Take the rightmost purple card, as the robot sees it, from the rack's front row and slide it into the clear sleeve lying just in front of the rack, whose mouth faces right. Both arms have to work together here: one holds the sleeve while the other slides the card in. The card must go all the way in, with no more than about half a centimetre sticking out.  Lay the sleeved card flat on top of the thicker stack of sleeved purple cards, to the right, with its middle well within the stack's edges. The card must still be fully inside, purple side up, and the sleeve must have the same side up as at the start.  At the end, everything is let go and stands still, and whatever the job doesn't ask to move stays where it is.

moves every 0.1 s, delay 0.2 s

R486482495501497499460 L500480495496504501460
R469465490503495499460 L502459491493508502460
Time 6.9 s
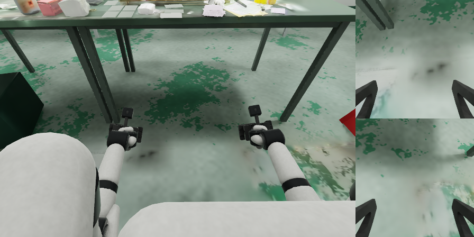C546 R586655386512564575598479502089e577603267 L442656382485567573598521501089e455602266

R461455489504494498460 L501443493494511504460
R464461485503494498460 L500446491493511504460
R466462484502494498470e495506486 L501450489492511503473
R466461485502494498487e492505490 L501449490492511503489
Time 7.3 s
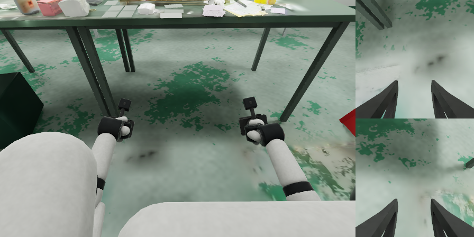C546 R575639383509560580597476508030e577604263 L442642378490574567597523489031e447599265

R463460487503494500500 L501447491493511504500
R461458488503494500500 L501446490493511504500
R464458488503494498500 L501447490492511504500
R466457488503494498500 L501447490492511504500
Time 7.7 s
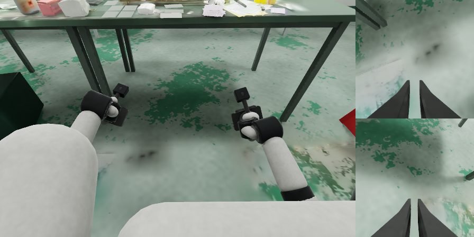C546 R561623378503557582595473515008e576605259 L442623373497582558593524472011e433588267

R467453490504494498500 L500446490493511504500
R466453490505495497500e493497513 L500446489493510504500
R466454489504495497500e491496515 L500447488492510505500
R464454489504494499500 L500446489492511505500e481424506
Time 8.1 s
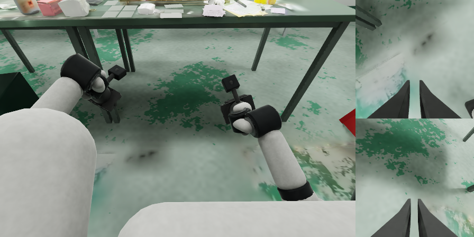C546 R547605372497553585593469522008e576604262 L442603369502588547587522455011e422568272

R464451491505493499500 L498444490493511504500e486417501
R465451490505494499500 L495442492494509504500
R465451490504494498500 L496441492494509504500
R464450490504493498500 L499441492494511504500
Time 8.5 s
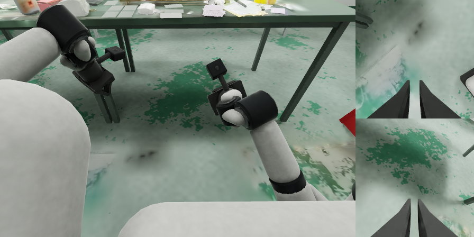C546 R533588367492549587589465528008e574601270 L444584362505594533578517439011e415540274

R462449489505493499500 L499439493495511504500
R463449488504494499500 L499437492495510504500
R465446489504494498500 L500436492494511504500
R465444490504494498500 L501438491494511504500
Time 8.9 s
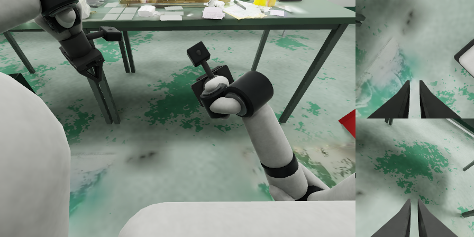C546 R521571362486545588586461534008e573593279 L446566357505598520567512427011e420515271

R465449490506494499500 L501439491494511504500
R479466493501498498500 L503460495497507502500e507454496
R478465493500497498500 L502461495496507502500e508455497
R472458492503495498500 L503453491493510503500
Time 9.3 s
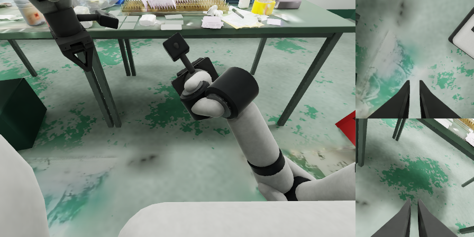C545 R503566359478538590582457538008e562594284 L440559354503599511556507418011e418508268

R476466491500496498500 L504460496496507502500
R478462493501498498500 L504456497498507502500
R486475496 L503475496497505502500
R490485495 L502487498498503501500e505482499
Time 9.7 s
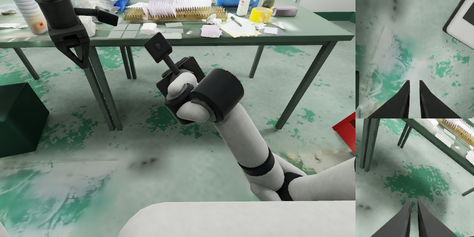C546 R496565356474536590579454541008e560593285 L442556350501600503549502413011e422505266

R500494500e499496502 L502494502e505491500
Re500502502 L503497502
Re500504503 L504497502
Re500504503 L504498502
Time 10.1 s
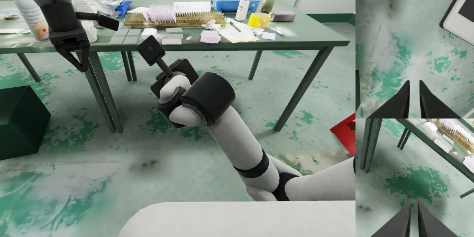C546 R492567355472536589577453543008e558594286 L440559349500600499548499412011e423505265

Re500504503 L502500501
Re500503503
Re501503503 L501498500
Re501503503 L501498500
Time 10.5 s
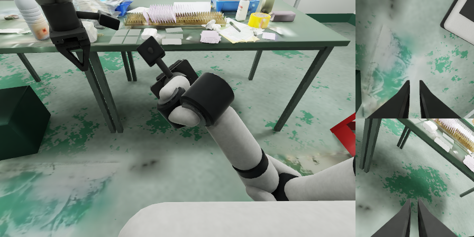C546 R492567355473536589577453543008e558595286 L441559349500600500547500412011e423505265

Re501503504
Re501503504
Re501503504
Re501503504
Re501503504
Re501503504
Re501503504
Re501503504
Re501503504
R500498500e501503504
Re501503504
Re501503504 Le502503499
Re501504504 Le502503499
Re501504504 Le502503499
Re501504504 Le502503499
Re501504504 Le501504499
Re501504504 Le501504499
Re501504504
B504503498
B508505496
B513508494
B516510494
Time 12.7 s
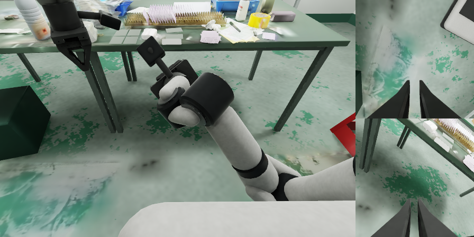C546 R492567355473536589577453543008e557595286 L441559350500600500547500412011e423505266

B517511493
B517511493
B516511493
B516511493
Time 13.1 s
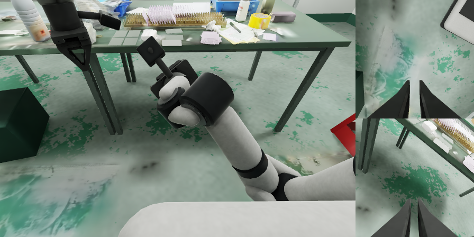C546 R491569357474536589578453542008e555596288 L440560353500600500545500411011e420506269

B516511493
B516510493
B516510493
B517510493
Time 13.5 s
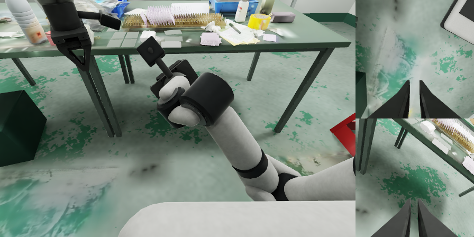C546 R487565357474536589578453542008e552592287 L436556352500600500545500411011e417502268

B517511493
B517511493
B516511493
B516511493
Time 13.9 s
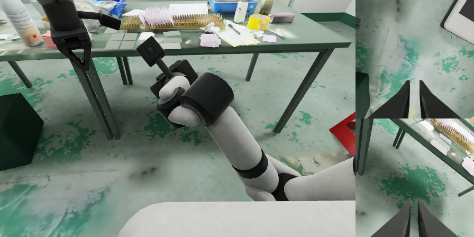C545 R494566357474536589578453542008e559593288 L443557352500600500546500411011e424503268

B516511493
B516511493
B517511492
B517511492
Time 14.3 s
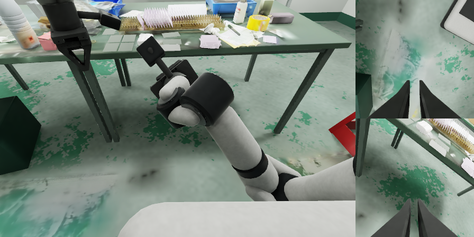C545 R494569356474536589578453542008e559597287 L443561352500600500546500411011e424507268

B517510493
B516510493
B516510493
B516511493
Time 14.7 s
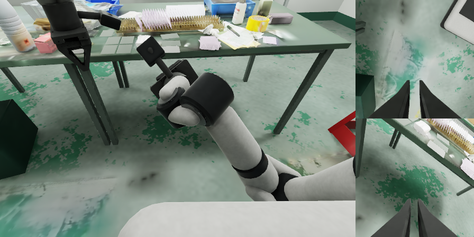C545 R489564354474536589578453542008e554591284 L439555349500600500546500411011e419501265

B516511493
B516511493
B517511493
B517511493
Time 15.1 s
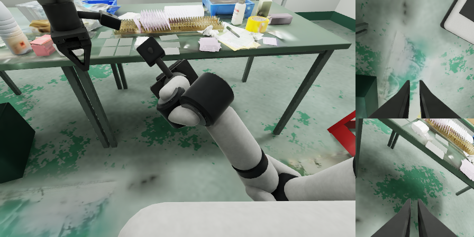C545 R492565358475536590578453541008e556592288 L442556354500600500545500410011e421502271

B517511493
B516511493
B516511492
B516511492
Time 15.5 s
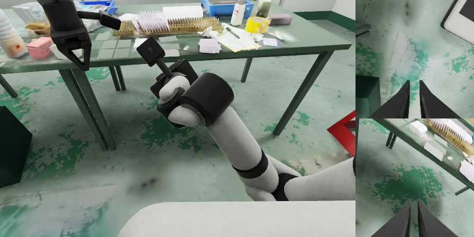C546 R494566355474536589578453542008e559593285 L443557350500600500546500411011e424503266

B516511493
B516511493
B516510493
B517510493
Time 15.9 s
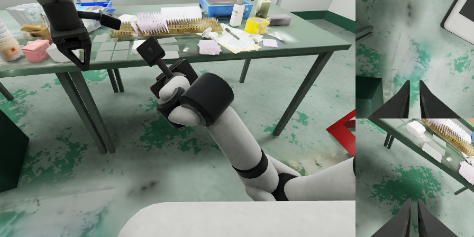C546 R493568355474536589578453542008e558596285 L442560351500600500545500411011e423506267

B517510493
B517511493
B516511493
B516511493
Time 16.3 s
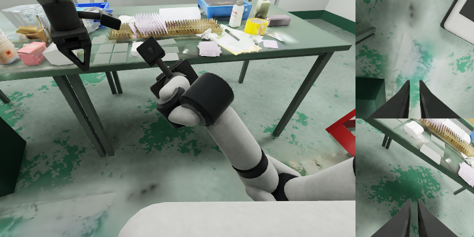C546 R494567355474536589578453542008e558594285 L443558350500600500545500411011e424504266

B516511493
B516511492
B516511492
B516511493
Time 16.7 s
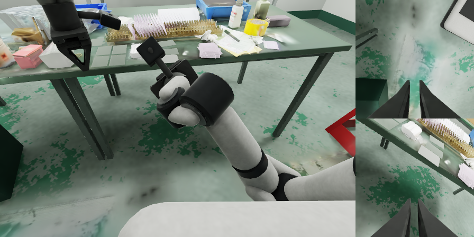C546 R492568354475536590578453541008e556595284 L442559350500600500544500410011e421505267

B516511493
B517511493
B517511493
B517511493
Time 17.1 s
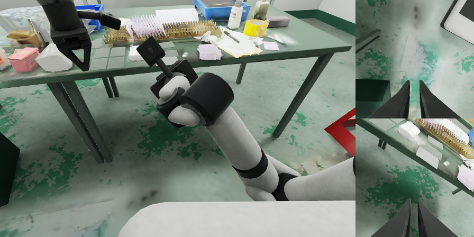C545 R489566357475536590578453541008e553594287 L438557352500600500545500411011e418504268

B516511493
B516511493
B516511493
B516511493
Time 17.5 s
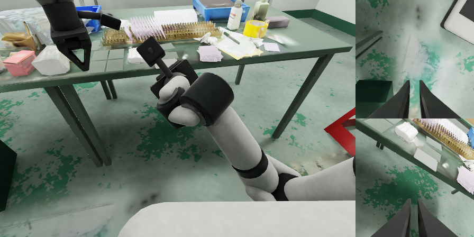C546 R490566359474536590578453541008e555594289 L439558354500600500545500411011e420504270

B516511493
B516510492
B516510492
B517510493
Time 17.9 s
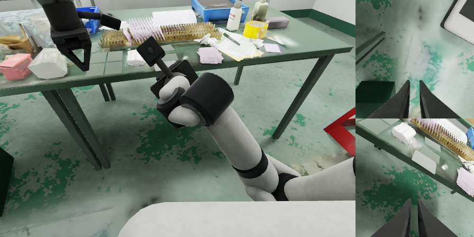C546 R491567357475536590578453541008e555594287 L440558353500600500545500411011e420504269

B517511493
B517511493
B516511493
B516511493
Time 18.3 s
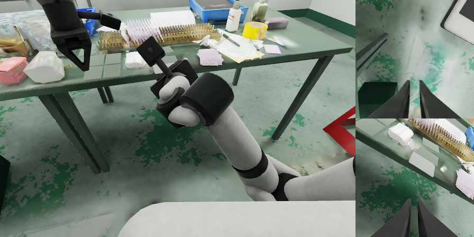C547 R494568354475536590578453541008e558595284 L443559350500600500545500411011e423505266

B516511493
B516511493
B516511493
B516511493
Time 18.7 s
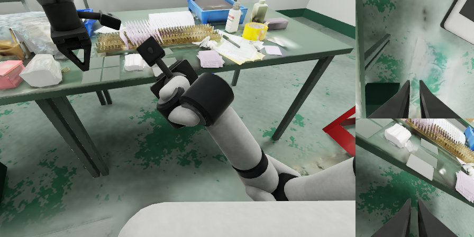C545 R493567357475536590578453541008e557594287 L442558353500600500545500411011e422504269

B516511493
B516511492
B516511492
B517511493
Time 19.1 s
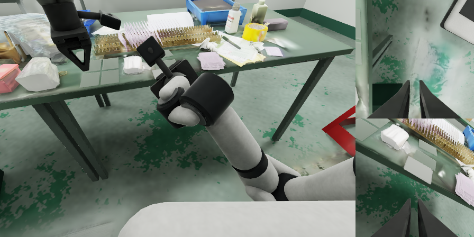C546 R492568352475536590578453541008e556595282 L441559348500600500545500411011e421505264

B517511493
B517511493
B516511493
B516511493
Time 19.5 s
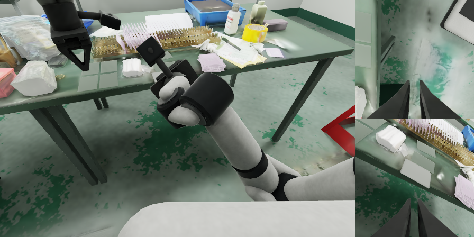C545 R494569358475536590578453541008e558597288 L443561353500600500545500411011e423507270

B516511493
B516511493
B516511493
B516511493
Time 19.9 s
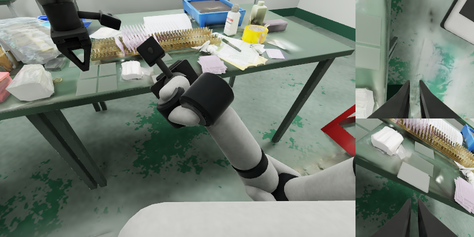C546 R493566354473536589578453542008e558593284 L442557349500600500546500411011e423503265

B516511493
B516511493
B516511493
B516511492
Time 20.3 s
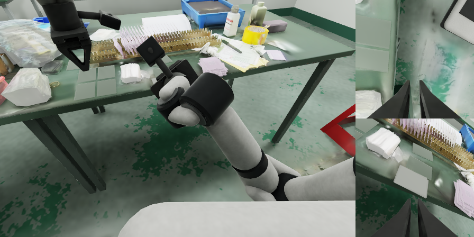C546 R492567354474536589578453542008e557594284 L441558349500600500546500411011e422504265

B516511492
B516511493
B516511493
B516511493
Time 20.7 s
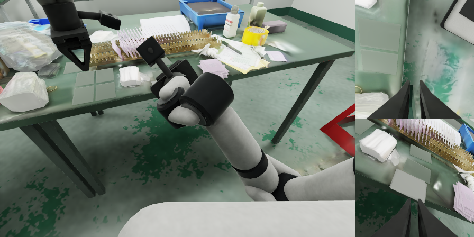C545 R493565356475536590578453541008e557593285 L442557351500600500545500411011e422503268

B516511493
B517511493
B517511493
B517511493
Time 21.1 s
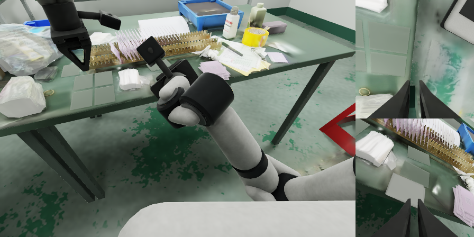C546 R493565355474536589578453542008e558593285 L442556350500600500546500411011e423503266

B516511493
B516511493
B516511493
B516511492
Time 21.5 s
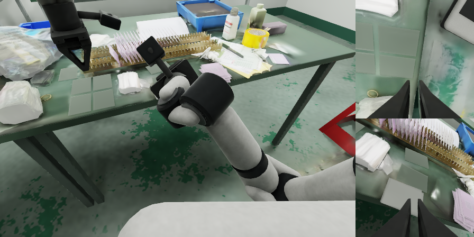C546 R493566355474536589578453542008e557594286 L442558351500600500545500411011e422504267

B516511492
B516511493
B516511493
B516511493
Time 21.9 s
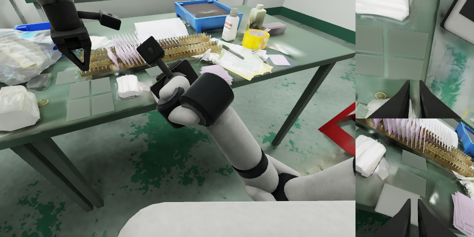C545 R493567357475536590578453541008e557595287 L442559353500600500545500411011e422505269

B516511493
B516511493
B516511493
B516511493
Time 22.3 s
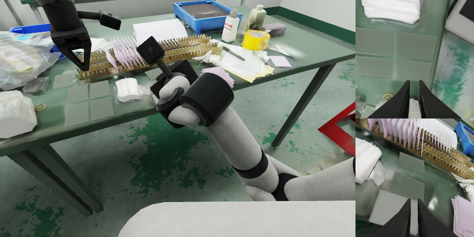C546 R493569354473536589578453542008e559597285 L442560349500600500546500411011e424507265

B516511493
B516511493
B516511492
B516511493
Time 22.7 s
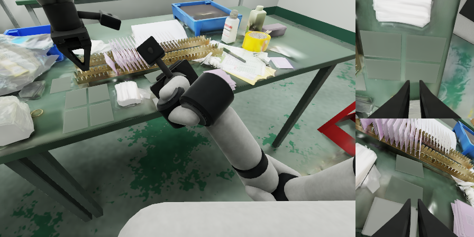C546 R492566354474536589578453542008e557593285 L441557350500600500546500411011e422503266

B516511493
B516511493
B516511493
B516511493
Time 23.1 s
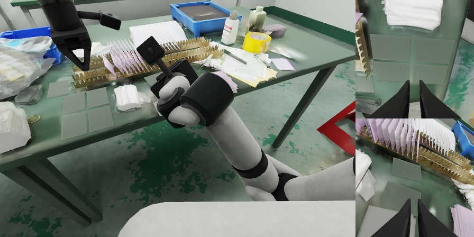C546 R496569358474536589578453542008e561597288 L445561353500600500546500411011e426507270

B516511493
B516511493
B516511492
B516511492
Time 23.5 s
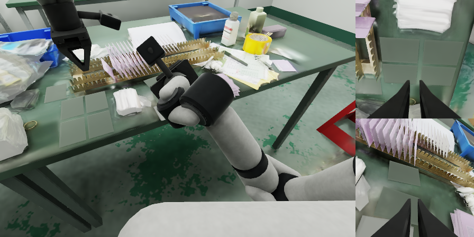C546 R494565357474536590578453541008e558592287 L443556352500600500545500411011e423502268

B516511493
B516511493
B516511493
B516511493
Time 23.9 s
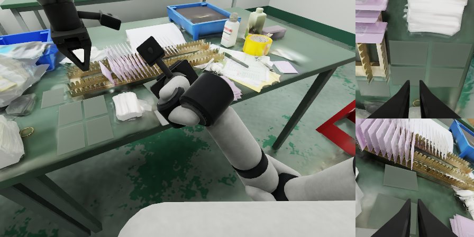C546 R493567357475536590578453541008e558594287 L442558352500600500545500411011e423504269

B516511493
B516511493
B516511493
B516511493
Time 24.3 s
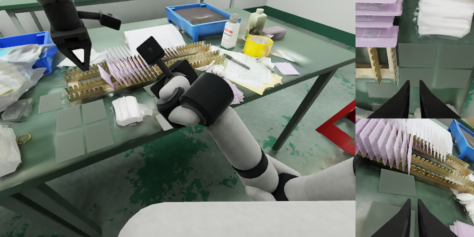C546 R493567358475536590578453541008e557595288 L442559354500600500545500411011e422505270

B516511493
B516511492
B516511493
B516511493
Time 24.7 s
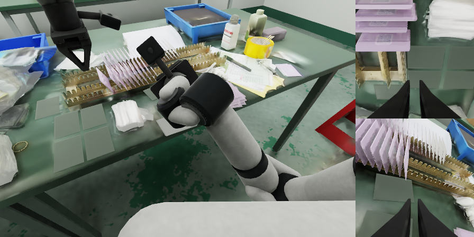C547 R493567356474536589578453542008e558594287 L442558351500600500546500411011e423504267

B512509495
B508506497
B504504498
hold
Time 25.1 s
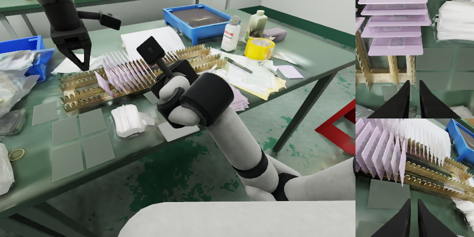C545 R491566355474536590578453541008e556593285 L441557351500600500545500411011e421503267

hold
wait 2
R493504503
R488508505499501500500
R486509506
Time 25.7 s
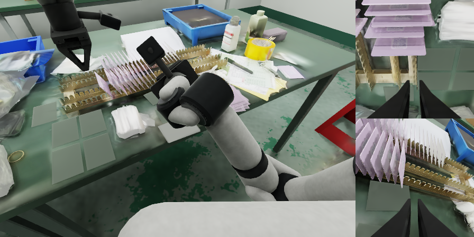C545 R491566355475537589578453541008e556593285 L441557350500600500545500411011e421503266

R489503503
R493502505501501501500e489503494
R494502506e489503493
R492504505
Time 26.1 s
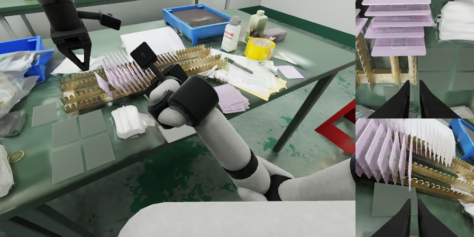C545 R488569358477537590579453539008e552594284 L441557350500600500545500411011e421503266

R494502505
R495501505
R495502505
R496501505e490501495
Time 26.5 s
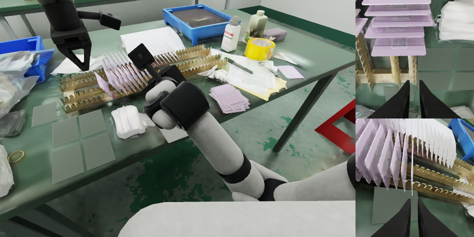C545 R486571359477538590579453540008e549595282 L441557350500600500545500411011e421503266

R498500503e491501495
R496499499
R497498499
R497498500
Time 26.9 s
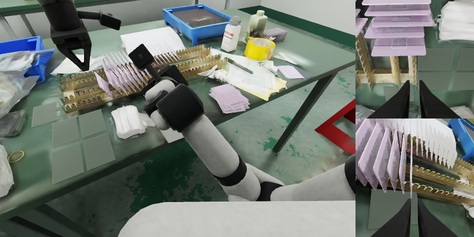C545 R486572361477538590579453539008e548596281 L441557350500600500545500411011e421503266

R498498500
R498498500
R499498500
R499498500
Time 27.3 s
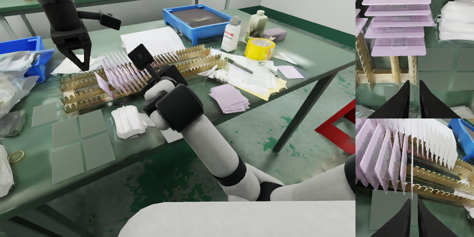C545 R485572361477537590579453540008e547596281 L441557350500600500545500411011e421503266

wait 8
R498501506
R497503511499501500500
R497505512
R498501507
R498501505
R499502506e493501495
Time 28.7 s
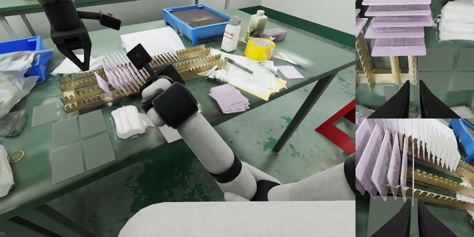C545 R484573364478537590579453539008e546595282 L441557350500600500545500411011e421503266

R498502507e492501495
R499503506
R498502506
R500502506
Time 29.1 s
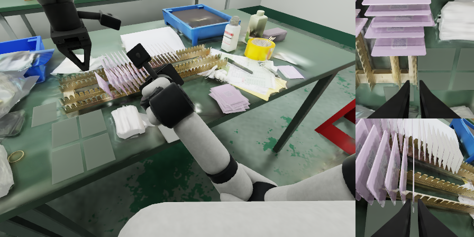C545 R483574367477538590579453540008e544596281 L441557350500600500545500411011e421503266

R501501504
hold
hold
hold
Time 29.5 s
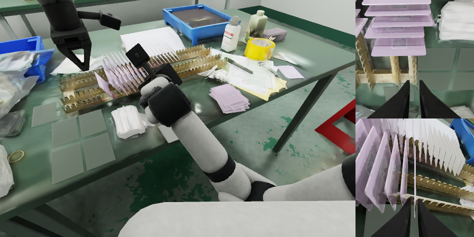C545 R482575368477538590579453539008e543596281 L441557350500600500545500411011e421503266

hold
hold
hold
R500499500500501500492
R500499500500501500492
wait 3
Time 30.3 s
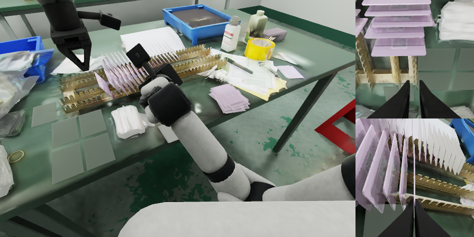C545 R482575368478538590580454539001e542595281 L441557350500600500545500411011e421503266

R496488496
R492477493
R500473492503495497500
R511473494506490494500
R529485499507489489500 Le506490498
R536494503507488487500 Le507489498
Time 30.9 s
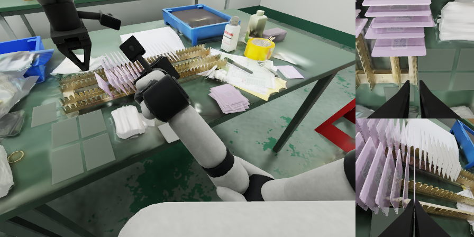C545 R481568366474536589577451542001e545593284 L441557350500600500545500411011e421503266

R537494503508487487500 L511496505504499502500
R537492502508487487500 L522496509506498503500
R536493501508487487500 L529503506505498503500
R536493501508488487500 L529504506504498503500
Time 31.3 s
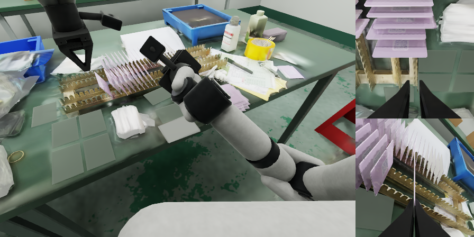C545 R493566367464533587560436549000e569587288 L442557351499600502547503412011e423502267

R536494501508488487500 L528505504504497503500
R535495500507487487500 L527505505504497503500
R539490502509488486500 L528505505504497503500e514496517
R540487503510488486500 L527507504504497504500e516497518
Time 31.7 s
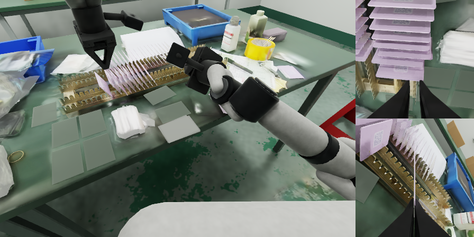C545 R507565367451532581536422552000e597572283 L455557355493599512551514415011e427502274

R538490502509488487500 L527506504504497505500
R535497499506487487500 L526504505504497504500
R535500498505487487500e521443475 L528505504504498504500
R537499501506488486500e515442478 L527509502503498504500
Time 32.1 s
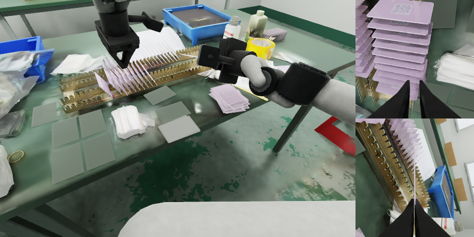C545 R520559368442529576515412545001e613551275 L464559358489598519554522419011e431503281

R540493504508489486500 L526509504503497504500
R537488503509488487500 L522505507505496505500
R536493501508488488500 L521508506504497505500
R536495501508488487500 L520515505503497505500
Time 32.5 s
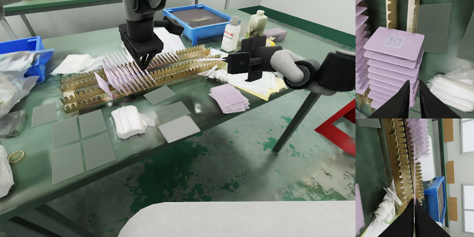C545 R533559368434534567491408538001e619534267 L476562360485596525556528422011e438505289

R536495502507488487500 L515521505501498504500
R535494502507488487500 L512527504e518499508
R532495502507489488500 L507524504e517492503
R526495501506491490500 L504517504
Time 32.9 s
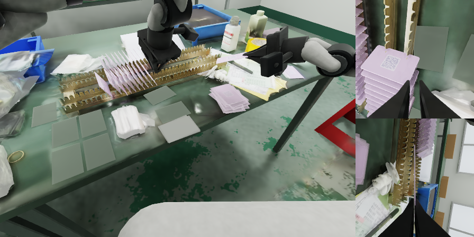C545 R547557369428539558470408524001e620528264 L484568363481594528556534425011e445507295

R519496501504492492500 L503509505
R508496500502495496500 L499507502
R507495501503496497500 L498508501e512485496
R508495499503495496500 L498510501e515483495
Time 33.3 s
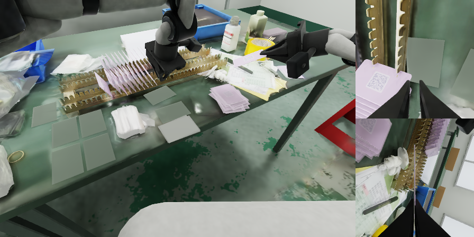C545 R558556370427544552456411514001e620529265 L486574365481594528556534424011e449507297

R511495501503496496500 L499504502
R507495501503496497500 L501499504
R505495501503497497500 L498504501
R505495501502497497500 L497505502e513486496
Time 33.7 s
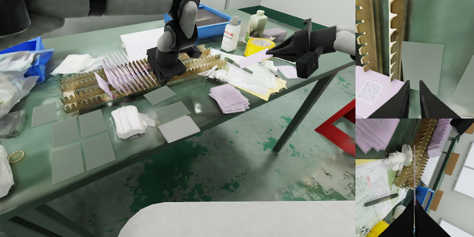C545 R561556369426546549452413509001e619530267 L487578365480594528556534424011e452505297

R506494500502496497500 L497505502e515484495
R506494501503497497500 L497501502
R502496500502499498500 L499495503
R499496500 L495498501
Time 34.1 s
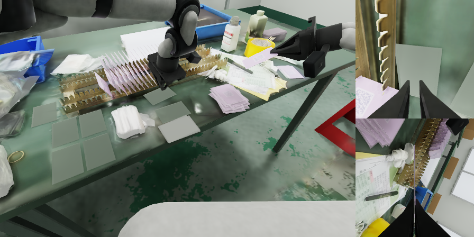C545 R564555370426548547448415505001e619531268 L487582366480594527556533424011e455504296

R499497500 L494497501
R499497500 L494497501
R498497500 L494498501
R498497500 L494497501
R499497500 L495497501
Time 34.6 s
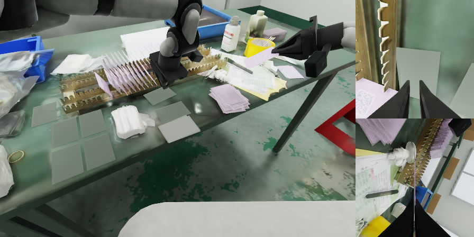C545 R565555370426548547447415504001e619532268 L488581366481594527556533424011e456503296

R500497500 L497498501
L498498501
hold
hold
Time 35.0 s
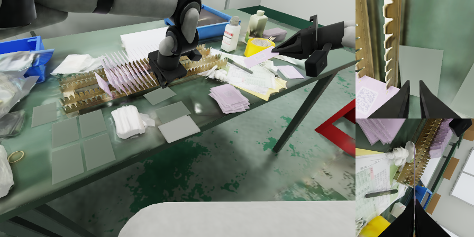C545 R565555370426548547447415504001e619532268 L487581366480594527556534425011e456503296

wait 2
L501502500499500499500
L501505499498500498500
L501505499
L501506499497500498500
L501508498497500498500e505497500
L502507498497500498500e506496500
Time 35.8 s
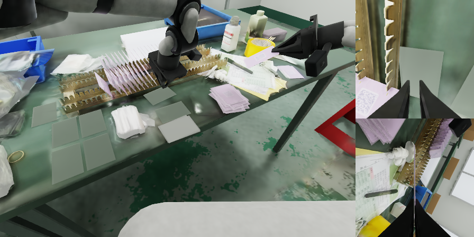C545 R565555370426548547447415504001e619531268 L487582366481594527557533424011e456503296

L503506498497500498500
L504503500
L503503499
L502504499
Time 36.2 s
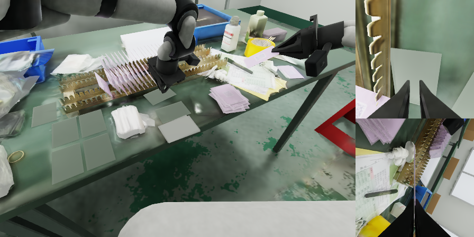C545 R565555370426548547447415504001e619531268 L487586366482596523558529424011e458503296

L501507499
L501506499
L501506499
L501507499
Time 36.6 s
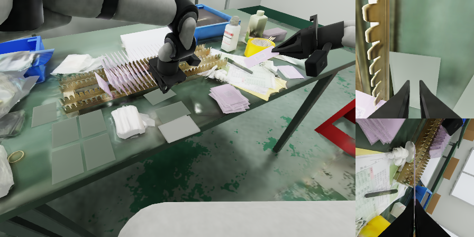C545 R565555370426548547447415504001e619531268 L487587366483596523557529423011e458503297

L501506499
L501507498
L500500500500500500500
hold
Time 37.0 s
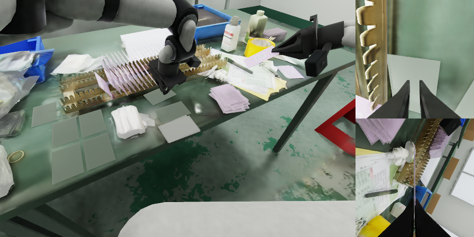C545 R565555370426548547447415504001e619531268 L488588366483596524558529424011e458504297

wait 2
L509501502
L518502504
L523503504
L527503502
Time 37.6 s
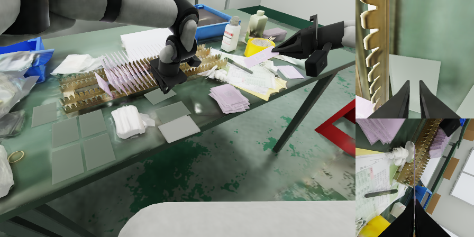C545 R565555370426548547447415504001e619531268 L488587368482595525558530424011e459505298

L528504501
L528504501
L526504500e523502504
L524504499e522501502
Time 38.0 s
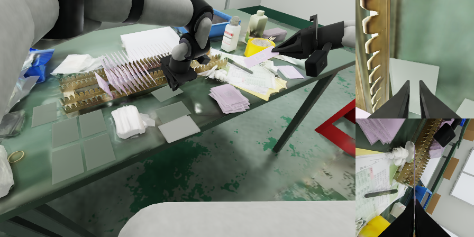C545 R565555370426548547447415504001e619531268 L496587371481595526558532425011e466507301

L523503498498502498500
L518503497498502498500
L515504496498501498500
L515504496498501498500
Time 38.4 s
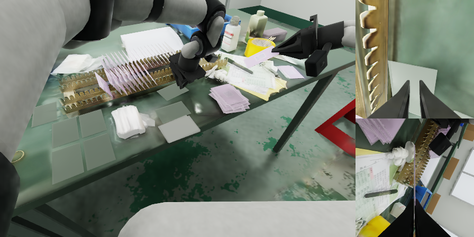C545 R565555370426548547447415504001e619531268 L501587373480595526558533426011e472507302

L515504497498501498500
L516505497497501499500e514500500
L515505496497501499500e515500499
L517504495498502498500
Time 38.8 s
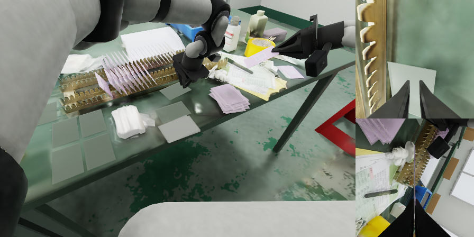C545 R565555370426548547447415504001e619531268 L504587374481595526559532426011e475508302

L514504495498502498500
L511504495498502498500
L510504495498502498500
L509504494498502498500
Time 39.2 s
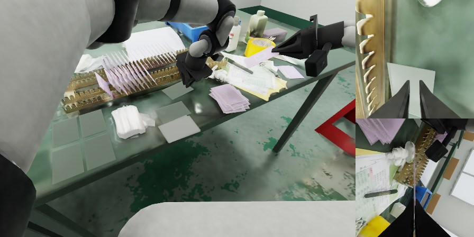C545 R565555370426548547447415504001e619531268 L506587374480595526559533426011e478508302

L509504494498501498500
L509504495498501498500
L508504495498502498500
L508504495497502498500
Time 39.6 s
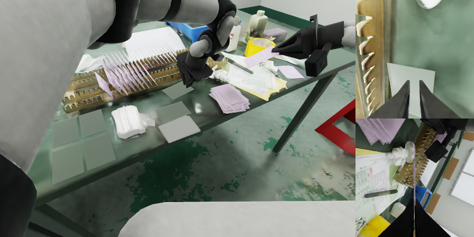C545 R565555370426548547447415504001e619531268 L506587374480595526559533426011e478508302

L508501494498502498500
L508499494498501498500
L503497496493501495500
L496496497489501492500
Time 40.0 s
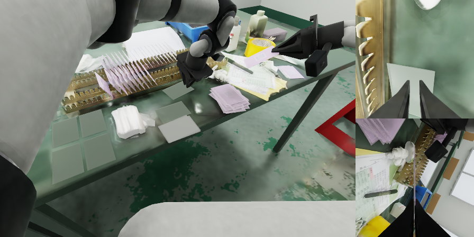C545 R565555370426548547447415504001e619531268 L507587374481595526558532425011e478508302

L493497498489499492500
L494496500494499496500
L493496502495499497500
L494498500494500495500
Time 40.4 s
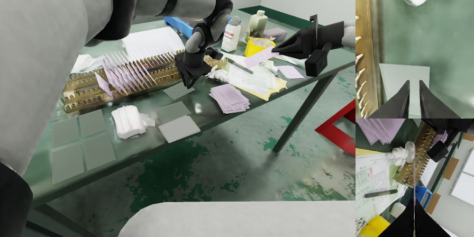C545 R565555370426548547447415504001e619531268 L507587373490598514559517421011e478507302

L492497502494499495500
L493497501494499495500
L491497502494499496500
L496499500496500498500
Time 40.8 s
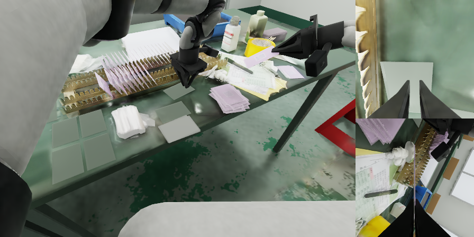C545 R565555370426548547447415504001e619531268 L505586373497600506560506421011e478507302

L497499501
hold
hold
hold
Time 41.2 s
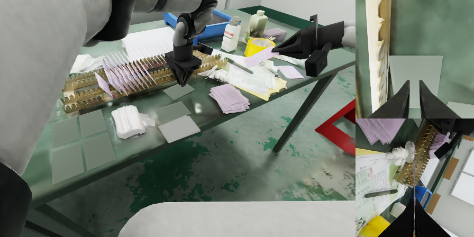C545 R565555370426548547447415504001e619531268 L503586374499600502561502421011e478507302

hold
hold
hold
hold
hold
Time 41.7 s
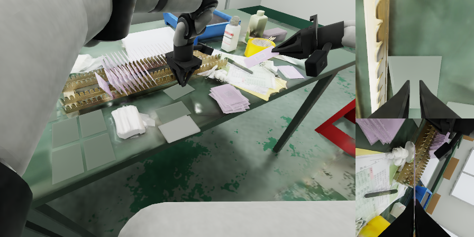C545 R565555370426548547447415504001e619531268 L503586374499600502561502421011e478507302

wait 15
L500501500499499499500
L499503500
L499505500
L500507499
L501507499
L501507500
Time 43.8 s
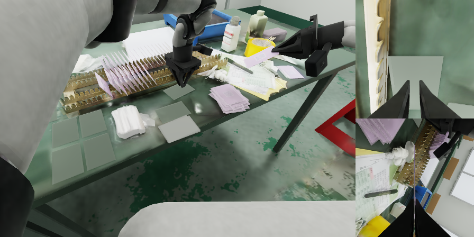C545 R565555370426548547447415504001e619531268 L502587374500600501562501422011e478508302

L501507500
L500500500
hold
L501499499
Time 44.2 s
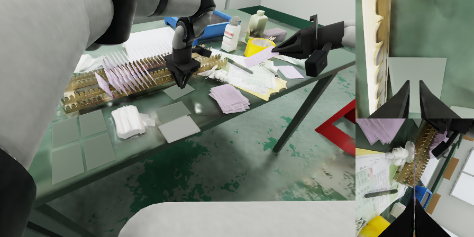C545 R565555370426548547447415504001e619531268 L502588374499600501562501422011e478508302

L501499500
L508500499
L517501496
L521501494
L525502493
L524502492
L523502492
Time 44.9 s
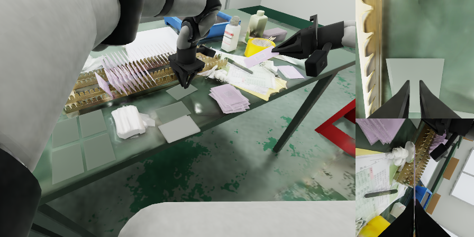C545 R565555370426548547447415504001e619531268 L507588374499600502562502421011e480509303

L524502492
L523503492
L517503493
L511502494
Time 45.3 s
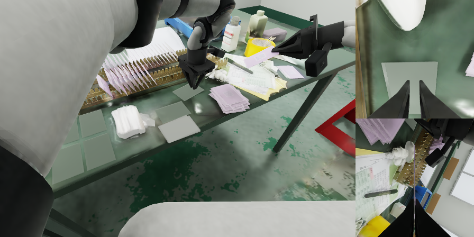C545 R565555370426548547447415504001e619531268 L513588372499600503562503422011e484509303

L507500495
L506497496
L506495496e507495496
L503494497e506494495
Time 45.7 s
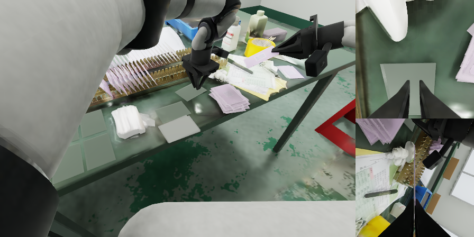C545 R565555370426548547447415504001e619531268 L515588372499600503562503421011e486510303

L500494499
L496493502
L495494502
L495495502
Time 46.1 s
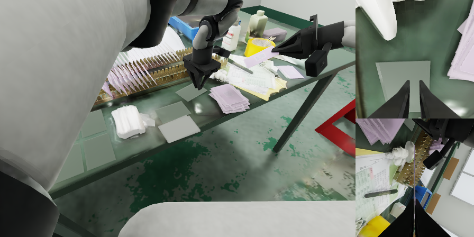C545 R565555370426548547447415504001e619531268 L516587371500600500562501421011e487508302

L497496502
L499497501
L501498500
L500498501
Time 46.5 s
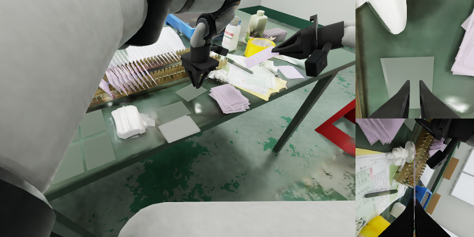C545 R565555370426548547447415504001e619531268 L515586371500600500562500422011e486508301

L500498501
L500498500
hold
hold
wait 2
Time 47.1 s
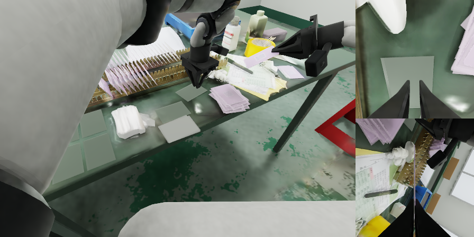C545 R565555370426548547447415504001e619531268 L515586371500600500562500421011e486508301

L499499501500499501540
L498500501500498501540
L498500501500498500540
L498501501500498500529
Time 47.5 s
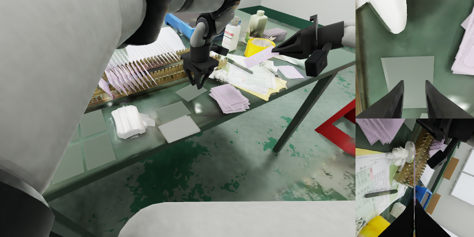C545 R565555370426548547447415504001e619531268 L514585371500600501562500422035e486508301

L497501502500497500518
L496501502499497500507
L498505499
L501507498
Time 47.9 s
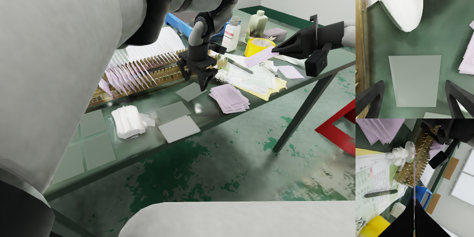C545 R565555370426548547447415504001e619531268 L513585373500600502564502423073e486508302

L501508497
L500507499
L500507499
L500505499
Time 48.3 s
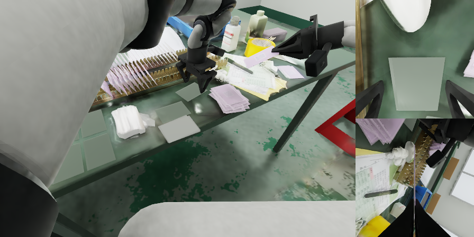C545 R565555370426548547447415504001e619531268 L513587373499600501564501423073e486509302

L501502499
hold
hold
hold
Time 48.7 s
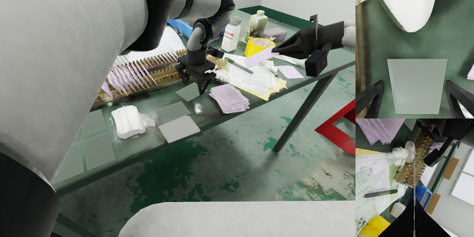C545 R565555370426548547447415504001e619531268 L512589373499600501564501424073e486510302

hold
L500501499500499500460
L500500499500500500460
L500499499500500500460
L500498500500500500460
L500498500500500500460
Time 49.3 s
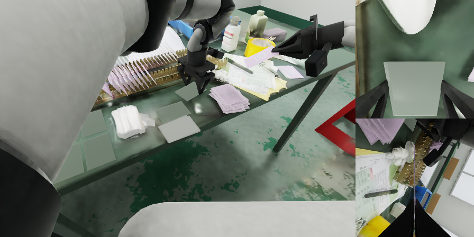C545 R565555370426548547447415504001e619531268 L512589373499600501565501424062e486510303

L501490498
L501482497
L503475486500502499490
L502472477501503498490
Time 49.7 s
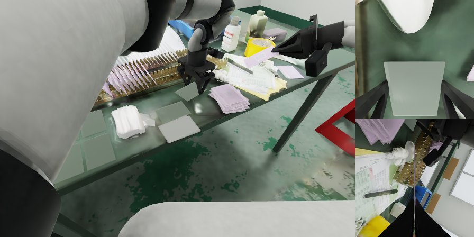C545 R565555370426548547447415504001e619531268 L513588372499600501565501424062e485509302

R491496495 L489474477503506496490
R481492489 L475475482504508493490
R483492490 L474480490504506494490
R483491490 L474482490503507493490
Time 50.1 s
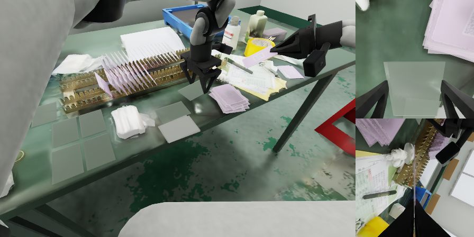C545 R562554369426549547446416503001e619530267 L514580362505600500558497418062e476500298

R478490488 L481482484503512490490
R473487483 L485484485503514490490
R475487485 L484486495505512490490
R475488486 L489490495504513490490
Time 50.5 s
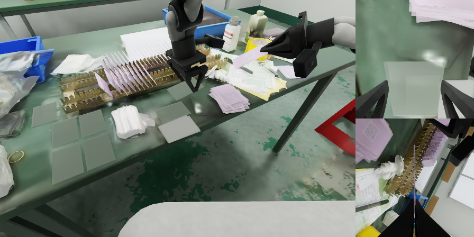C545 R553551363426549547446416503001e620525264 L506574356517598503545494411062e460493289

R475488486 L491492492503514490490
R475488485500500500500 L491491494503514489490
R475489485 L491490493503514489490
R475489486 L491492492503514490490
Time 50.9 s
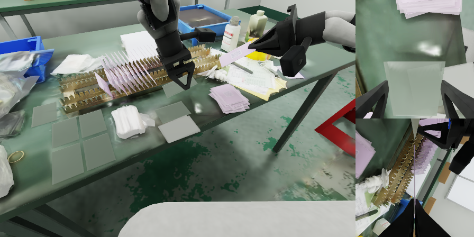C545 R540545356425548547447415502001e619519261 L502569354535594503523495403062e448491281

R477490487 L491494492503512491490
R485493492 L493497494501508494490
R488497494 L494498495501507495490
R488499495 L496497495501508494490
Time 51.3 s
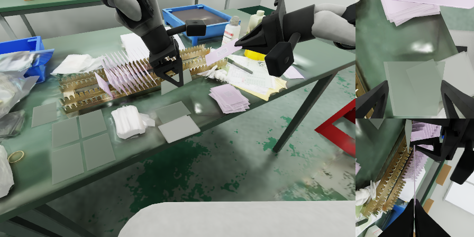C545 R531542351425547546447415501001e619516260 L500566353545589502508498400062e441492276

R486498493 L496497494501508494490e486507496
R489497496 L495498496501506495490
R492500499 L499499496500503497490
R493503499e497498503 L500500497
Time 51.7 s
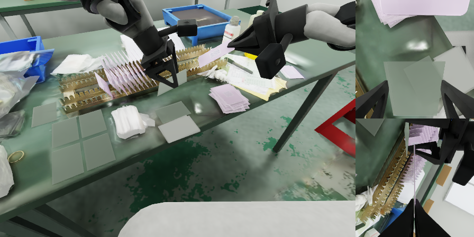C545 R527542349426548547446416502001e618516260 L498566351551586499498500400062e437494274

R494505500e497497503 L501499497
R496500503 L500499498
R497496506 L500499498
R497501503
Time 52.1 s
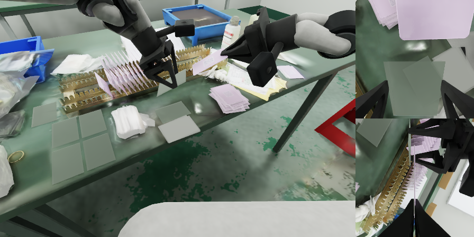C545 R524545347426549545446416504001e618516261 L498566351553585498496500400062e436494274

R499501502
R501501502
hold
hold
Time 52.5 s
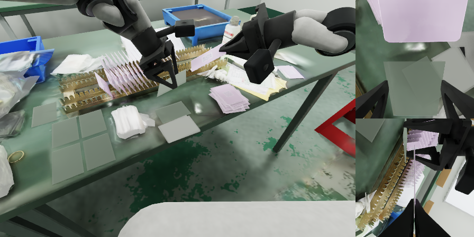C545 R523544348426548547447416502001e618517261 L498566350553585498496500400062e435494274

hold
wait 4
R499500502
R497501504500501500500
R496504504
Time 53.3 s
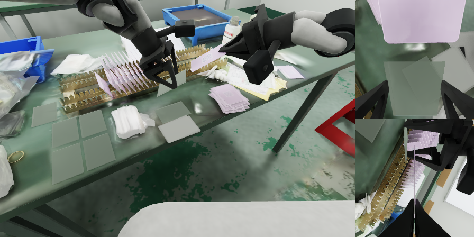C545 R523544349426548547447415502001e618517262 L498566350553585498496500400062e435494274

R497506502
R497505500e497496502
R497504500e497494501
R497498502
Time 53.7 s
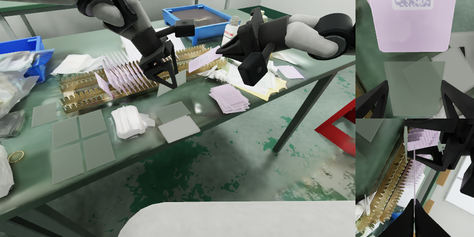C545 R521547349426548547447415504001e618520263 L498566350553585498496500400062e435494274

R497495503
R498498502
R499498501
hold
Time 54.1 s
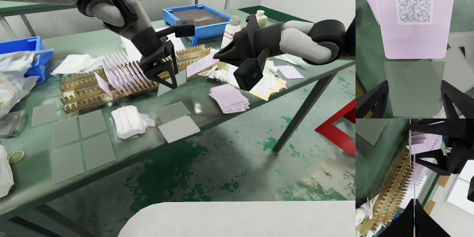C545 R520549350426548547447416503001e617519264 L498566350553585498496500400062e435494274

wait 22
R498501500
R497504500
R495505499
R494505499
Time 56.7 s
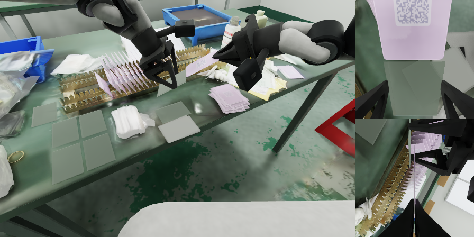C545 R520549350426548547447415503001e617520265 L498566350553585498496500400062e435494274

R494504499e497495502
R494505498e496493502
R495500501
R494498502 L501498501
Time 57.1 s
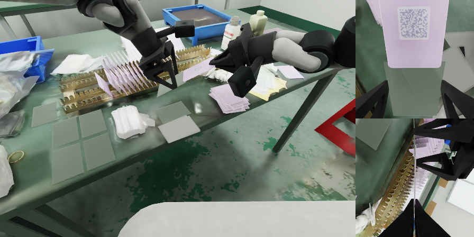C545 R518553349426548547448415504001e617521266 L498566350553585497496499400062e435494274

R495500500 L501498501
R495502500 L500498501
R494503500e496495503
R494502499e496492502
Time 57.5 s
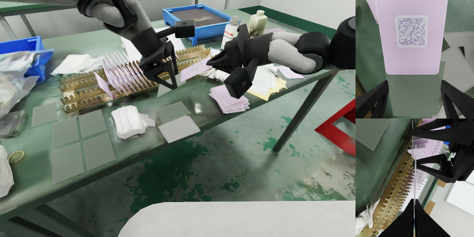C545 R517553350426547547448415503001e616521267 L498566350553585497496499400062e435495274

R495498500 L501498501
R494498501 L501498501
R495500501
R495502500
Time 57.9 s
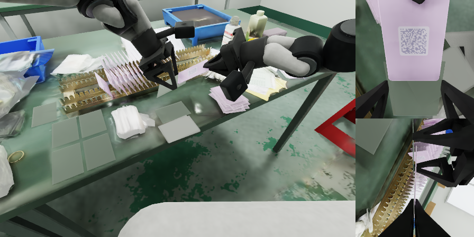C545 R515555350426547547448415503001e615520268 L498566350553585497496499400062e435495274

R494502500e496494503
R495501499e495492503
R495499500 L500498500
R493500501
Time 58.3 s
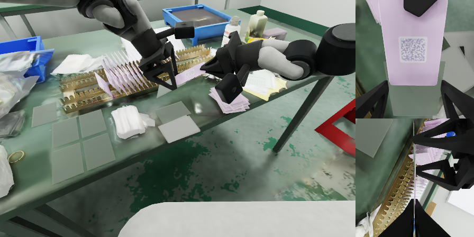C545 R513556350426548547448415504001e614520269 L497567350552585497496499400062e435495274

R494501500
R497499499
R498498499e498493500
R498498499e498493500
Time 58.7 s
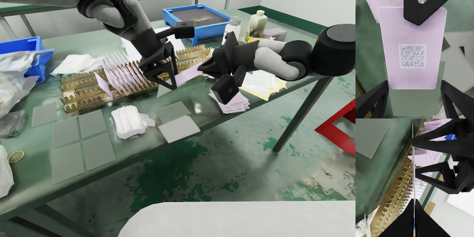C545 R512557350426547547448415503001e613520270 L497566350553585497496499400062e435495274

R499498500
R499497500
R499498499
hold
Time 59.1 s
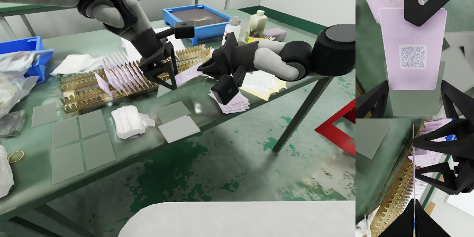C545 R512557350426547547447415503001e613519270 L497566350553585497496499400062e435495274

hold
R500499500500501499514
R499499500500500500509
R500499501500500500506
R499499499
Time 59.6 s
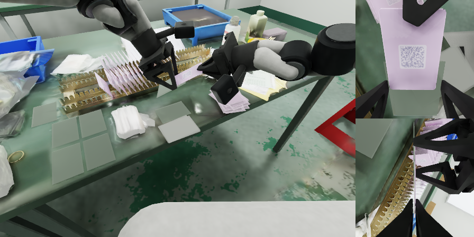C545 R512557350426548548447415503006e613519270 L497566350553585497496499400062e435495274

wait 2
R504496499
R508494499
R511490500
R512488500
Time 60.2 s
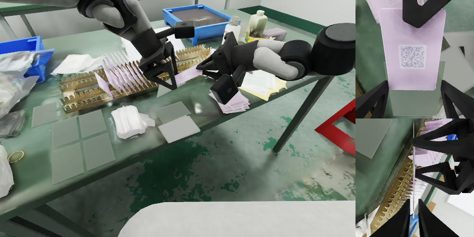C545 R512557350426548548447415503009e613518270 L497566350553585497496499400062e435495274

R508490502484512511500
R505495502467522521500e498489493
R503499501461526524500e497490495
R501497500461525524500
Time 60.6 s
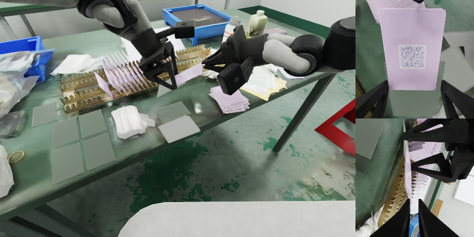C545 R515554350426547547458412522009e613516267 L497566350553585497496499400062e435495274

R492502501478515514500
R483508500495503503500
R484506500
R486507499e493499511
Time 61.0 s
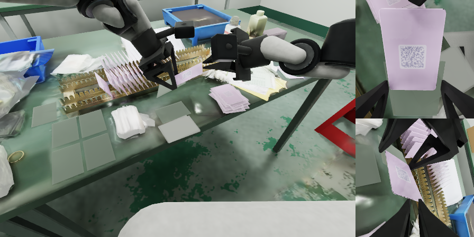C545 R514555351427548548492424565009e612514267 L497566350553585497496499400062e435495274

R490507501e493496510
R489504502
R492503502 L501498500
R494502503
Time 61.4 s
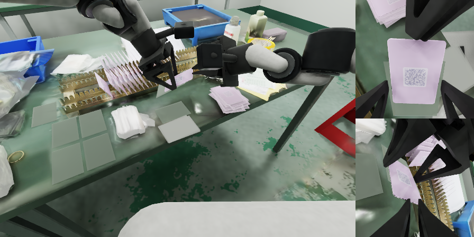C545 R508558349426548546491424565009e610515272 L497566350552585497496499400062e435495274

R495503503
R495504503
R495504502e494495506
R496504502e494493505
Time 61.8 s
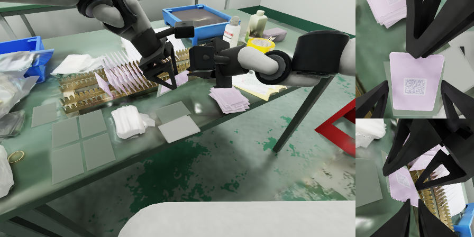C545 R505559350425548546491424564009e609516275 L497566350552585497496499400062e435495274

R498500502
R500498502
hold
hold
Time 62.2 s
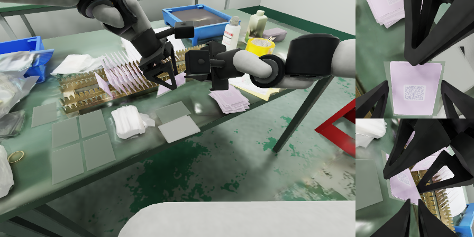C545 R504561350426548547491424564009e608515276 L497566350552585497496499400062e435495274

R514491500
R526484500
R533480501
R534482501500503500500 L509499501500500497490
R536486500500504500500 L519499502500500493490
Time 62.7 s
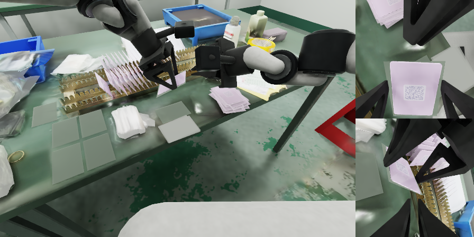C545 R510558350426548547492424565009e609513271 L497566350553585497496499400062e435495274

R535489500500504500500 L523499503500500492490
R535491500501504500500 L522506501499503498490
R537492500501505500500 L522506501501506504490
R537493501500505499500 L523504502502507506490
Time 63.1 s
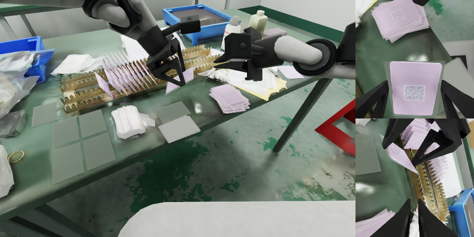C545 R523554351428548550495424565009e612508260 L504565351559581497495500400062e436496276

R537493500500505499500 L518505503503507508490
R538493501500506500500 L514506504503508509490
R539494502500506500500 L513504503503508509490
R538494501500505500500 L514504503503508509490
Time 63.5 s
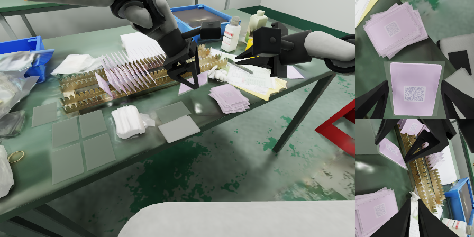C545 R537551350432548555499424565009e613506251 L513567352553585494485503401062e442496282

R539494500499505500500 L514504503503509509490e515501513
R538494500499505500500 L514504503503509509490e514502512
R538494501500506500500 L514505502503508509490
R537493501500506500500 L513509502503508509490
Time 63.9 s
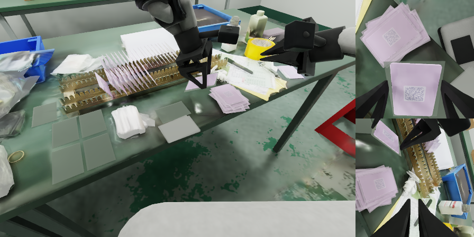C545 R551549351435548559503424565009e612503243 L519567353542591493471506404062e448495286

R537494500500505499500 L513507502503508509490
R537494500500505499500 L513506502503508509490
R538494500500505500500 L514505503503509509490
R537494500500505500500 L514504503503509509490
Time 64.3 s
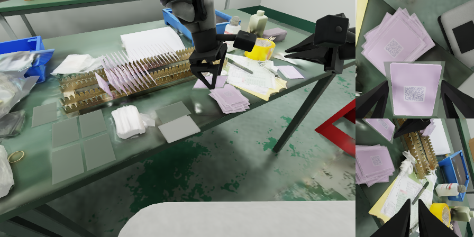C545 R565548351440548564508424565009e611502238 L525570354531595493460507409062e455496290

R537494500500505500500 L514504502503509509490
R537494500500505500500 L515504502503510509490
R537493501500505500500 L515504502503509509490
R522496500 L517505503504510510490
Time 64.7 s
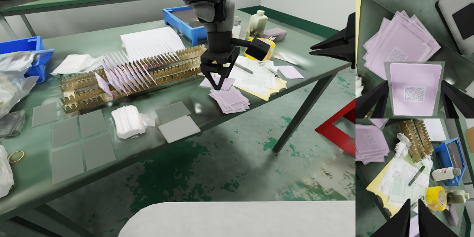C545 R579546352444548568512424564009e611501235 L531572355518598494448505414062e463496293

R507498499 L519506503505513512490
L518511501504510509490
R499498499 L513515498502506505490
R499499499 L507513500501503503490
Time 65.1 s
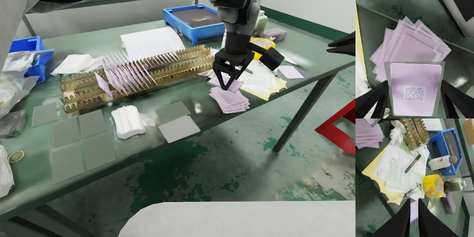C545 R588545352447548570515424563009e610501234 L538574357504600499436502423062e473497296

R500498499 L502513501
R500498499 L499512501
L499511501
L500510500
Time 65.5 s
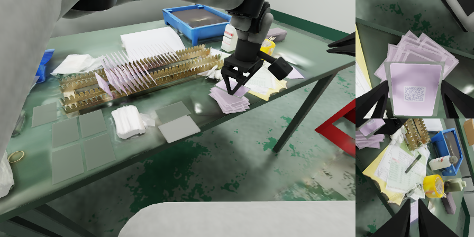C545 R588545352447548570515424563009e610501234 L542578356500600500432500427062e477499297

L499510500
L498510501
L498509501
L499506500
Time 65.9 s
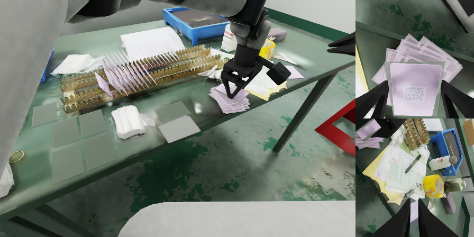C545 R588545352447548570515424563009e610501234 L542581356501600500432500427062e478500298

L499503501e497504503
L498502502e497503503
L499503500
L498502499
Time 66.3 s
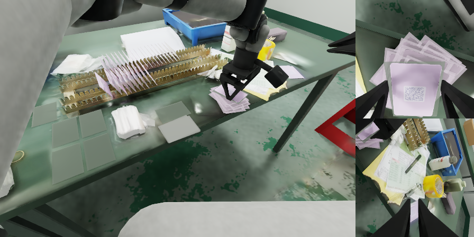C545 R587545352447548570515424563009e610501234 L542583356500600501432501427062e478501299

L498502500
hold
hold
hold
hold
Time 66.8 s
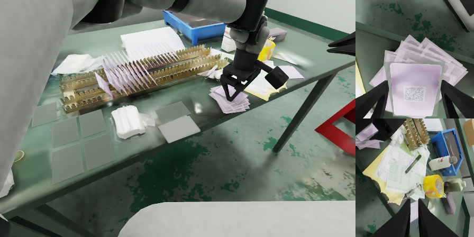C545 R587545352447548570514424563009e610501234 L542583356500600500432500426062e477502299

hold
L499499500500500500519
L500499500500500500519
L500499499500500500517
hold
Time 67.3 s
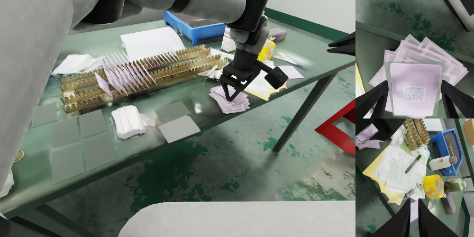C545 R587545352447548570514424563009e610501234 L542583356500600500432500426069e477502299

hold
L500498501
L500498501
L500497501
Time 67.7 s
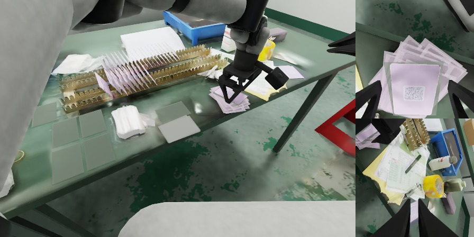C545 R587545352447548570514424563009e610501234 L542583356500600500432500426079e477502299

L500496500
L499486500
L499476500
L501461501
L502454500
L501469500
L500488500
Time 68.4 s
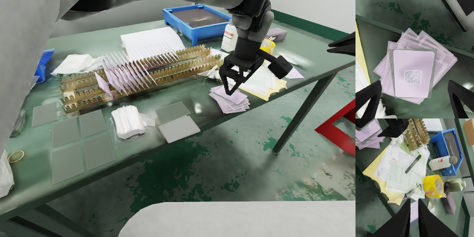C545 R587545352447548570514424563009e610501234 L541574356499600500433499426079e477499297

L500498499
hold
hold
hold
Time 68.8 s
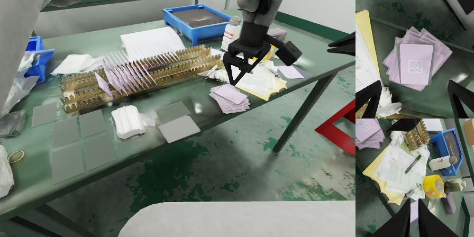C545 R587545352447548570514424563009e610501234 L542568356500600501433501426079e477496295

hold
hold
hold
hold
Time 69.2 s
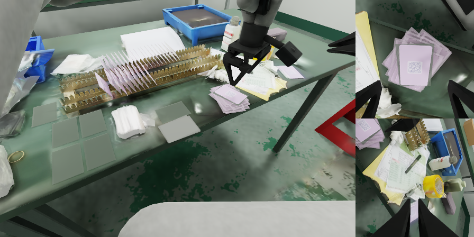C545 R587545352447548570514424563009e610501234 L542568356500600501432501427079e477496295

hold
hold
hold
hold
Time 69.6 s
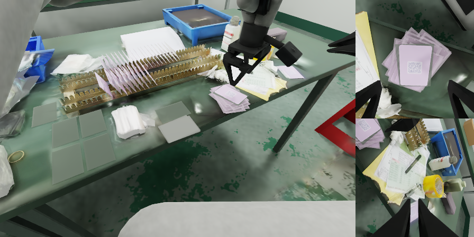C545 R587545352447548570514424563009e610501234 L542568356500600501432501427079e477496295

hold
hold
hold
hold
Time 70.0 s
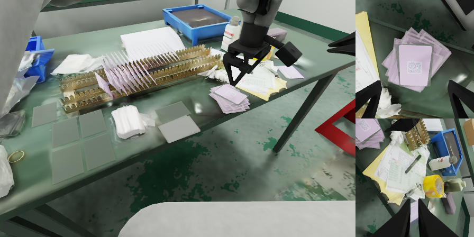C545 R587545352447548570514424563009e610501234 L542568356500600501432501427079e477496295

done
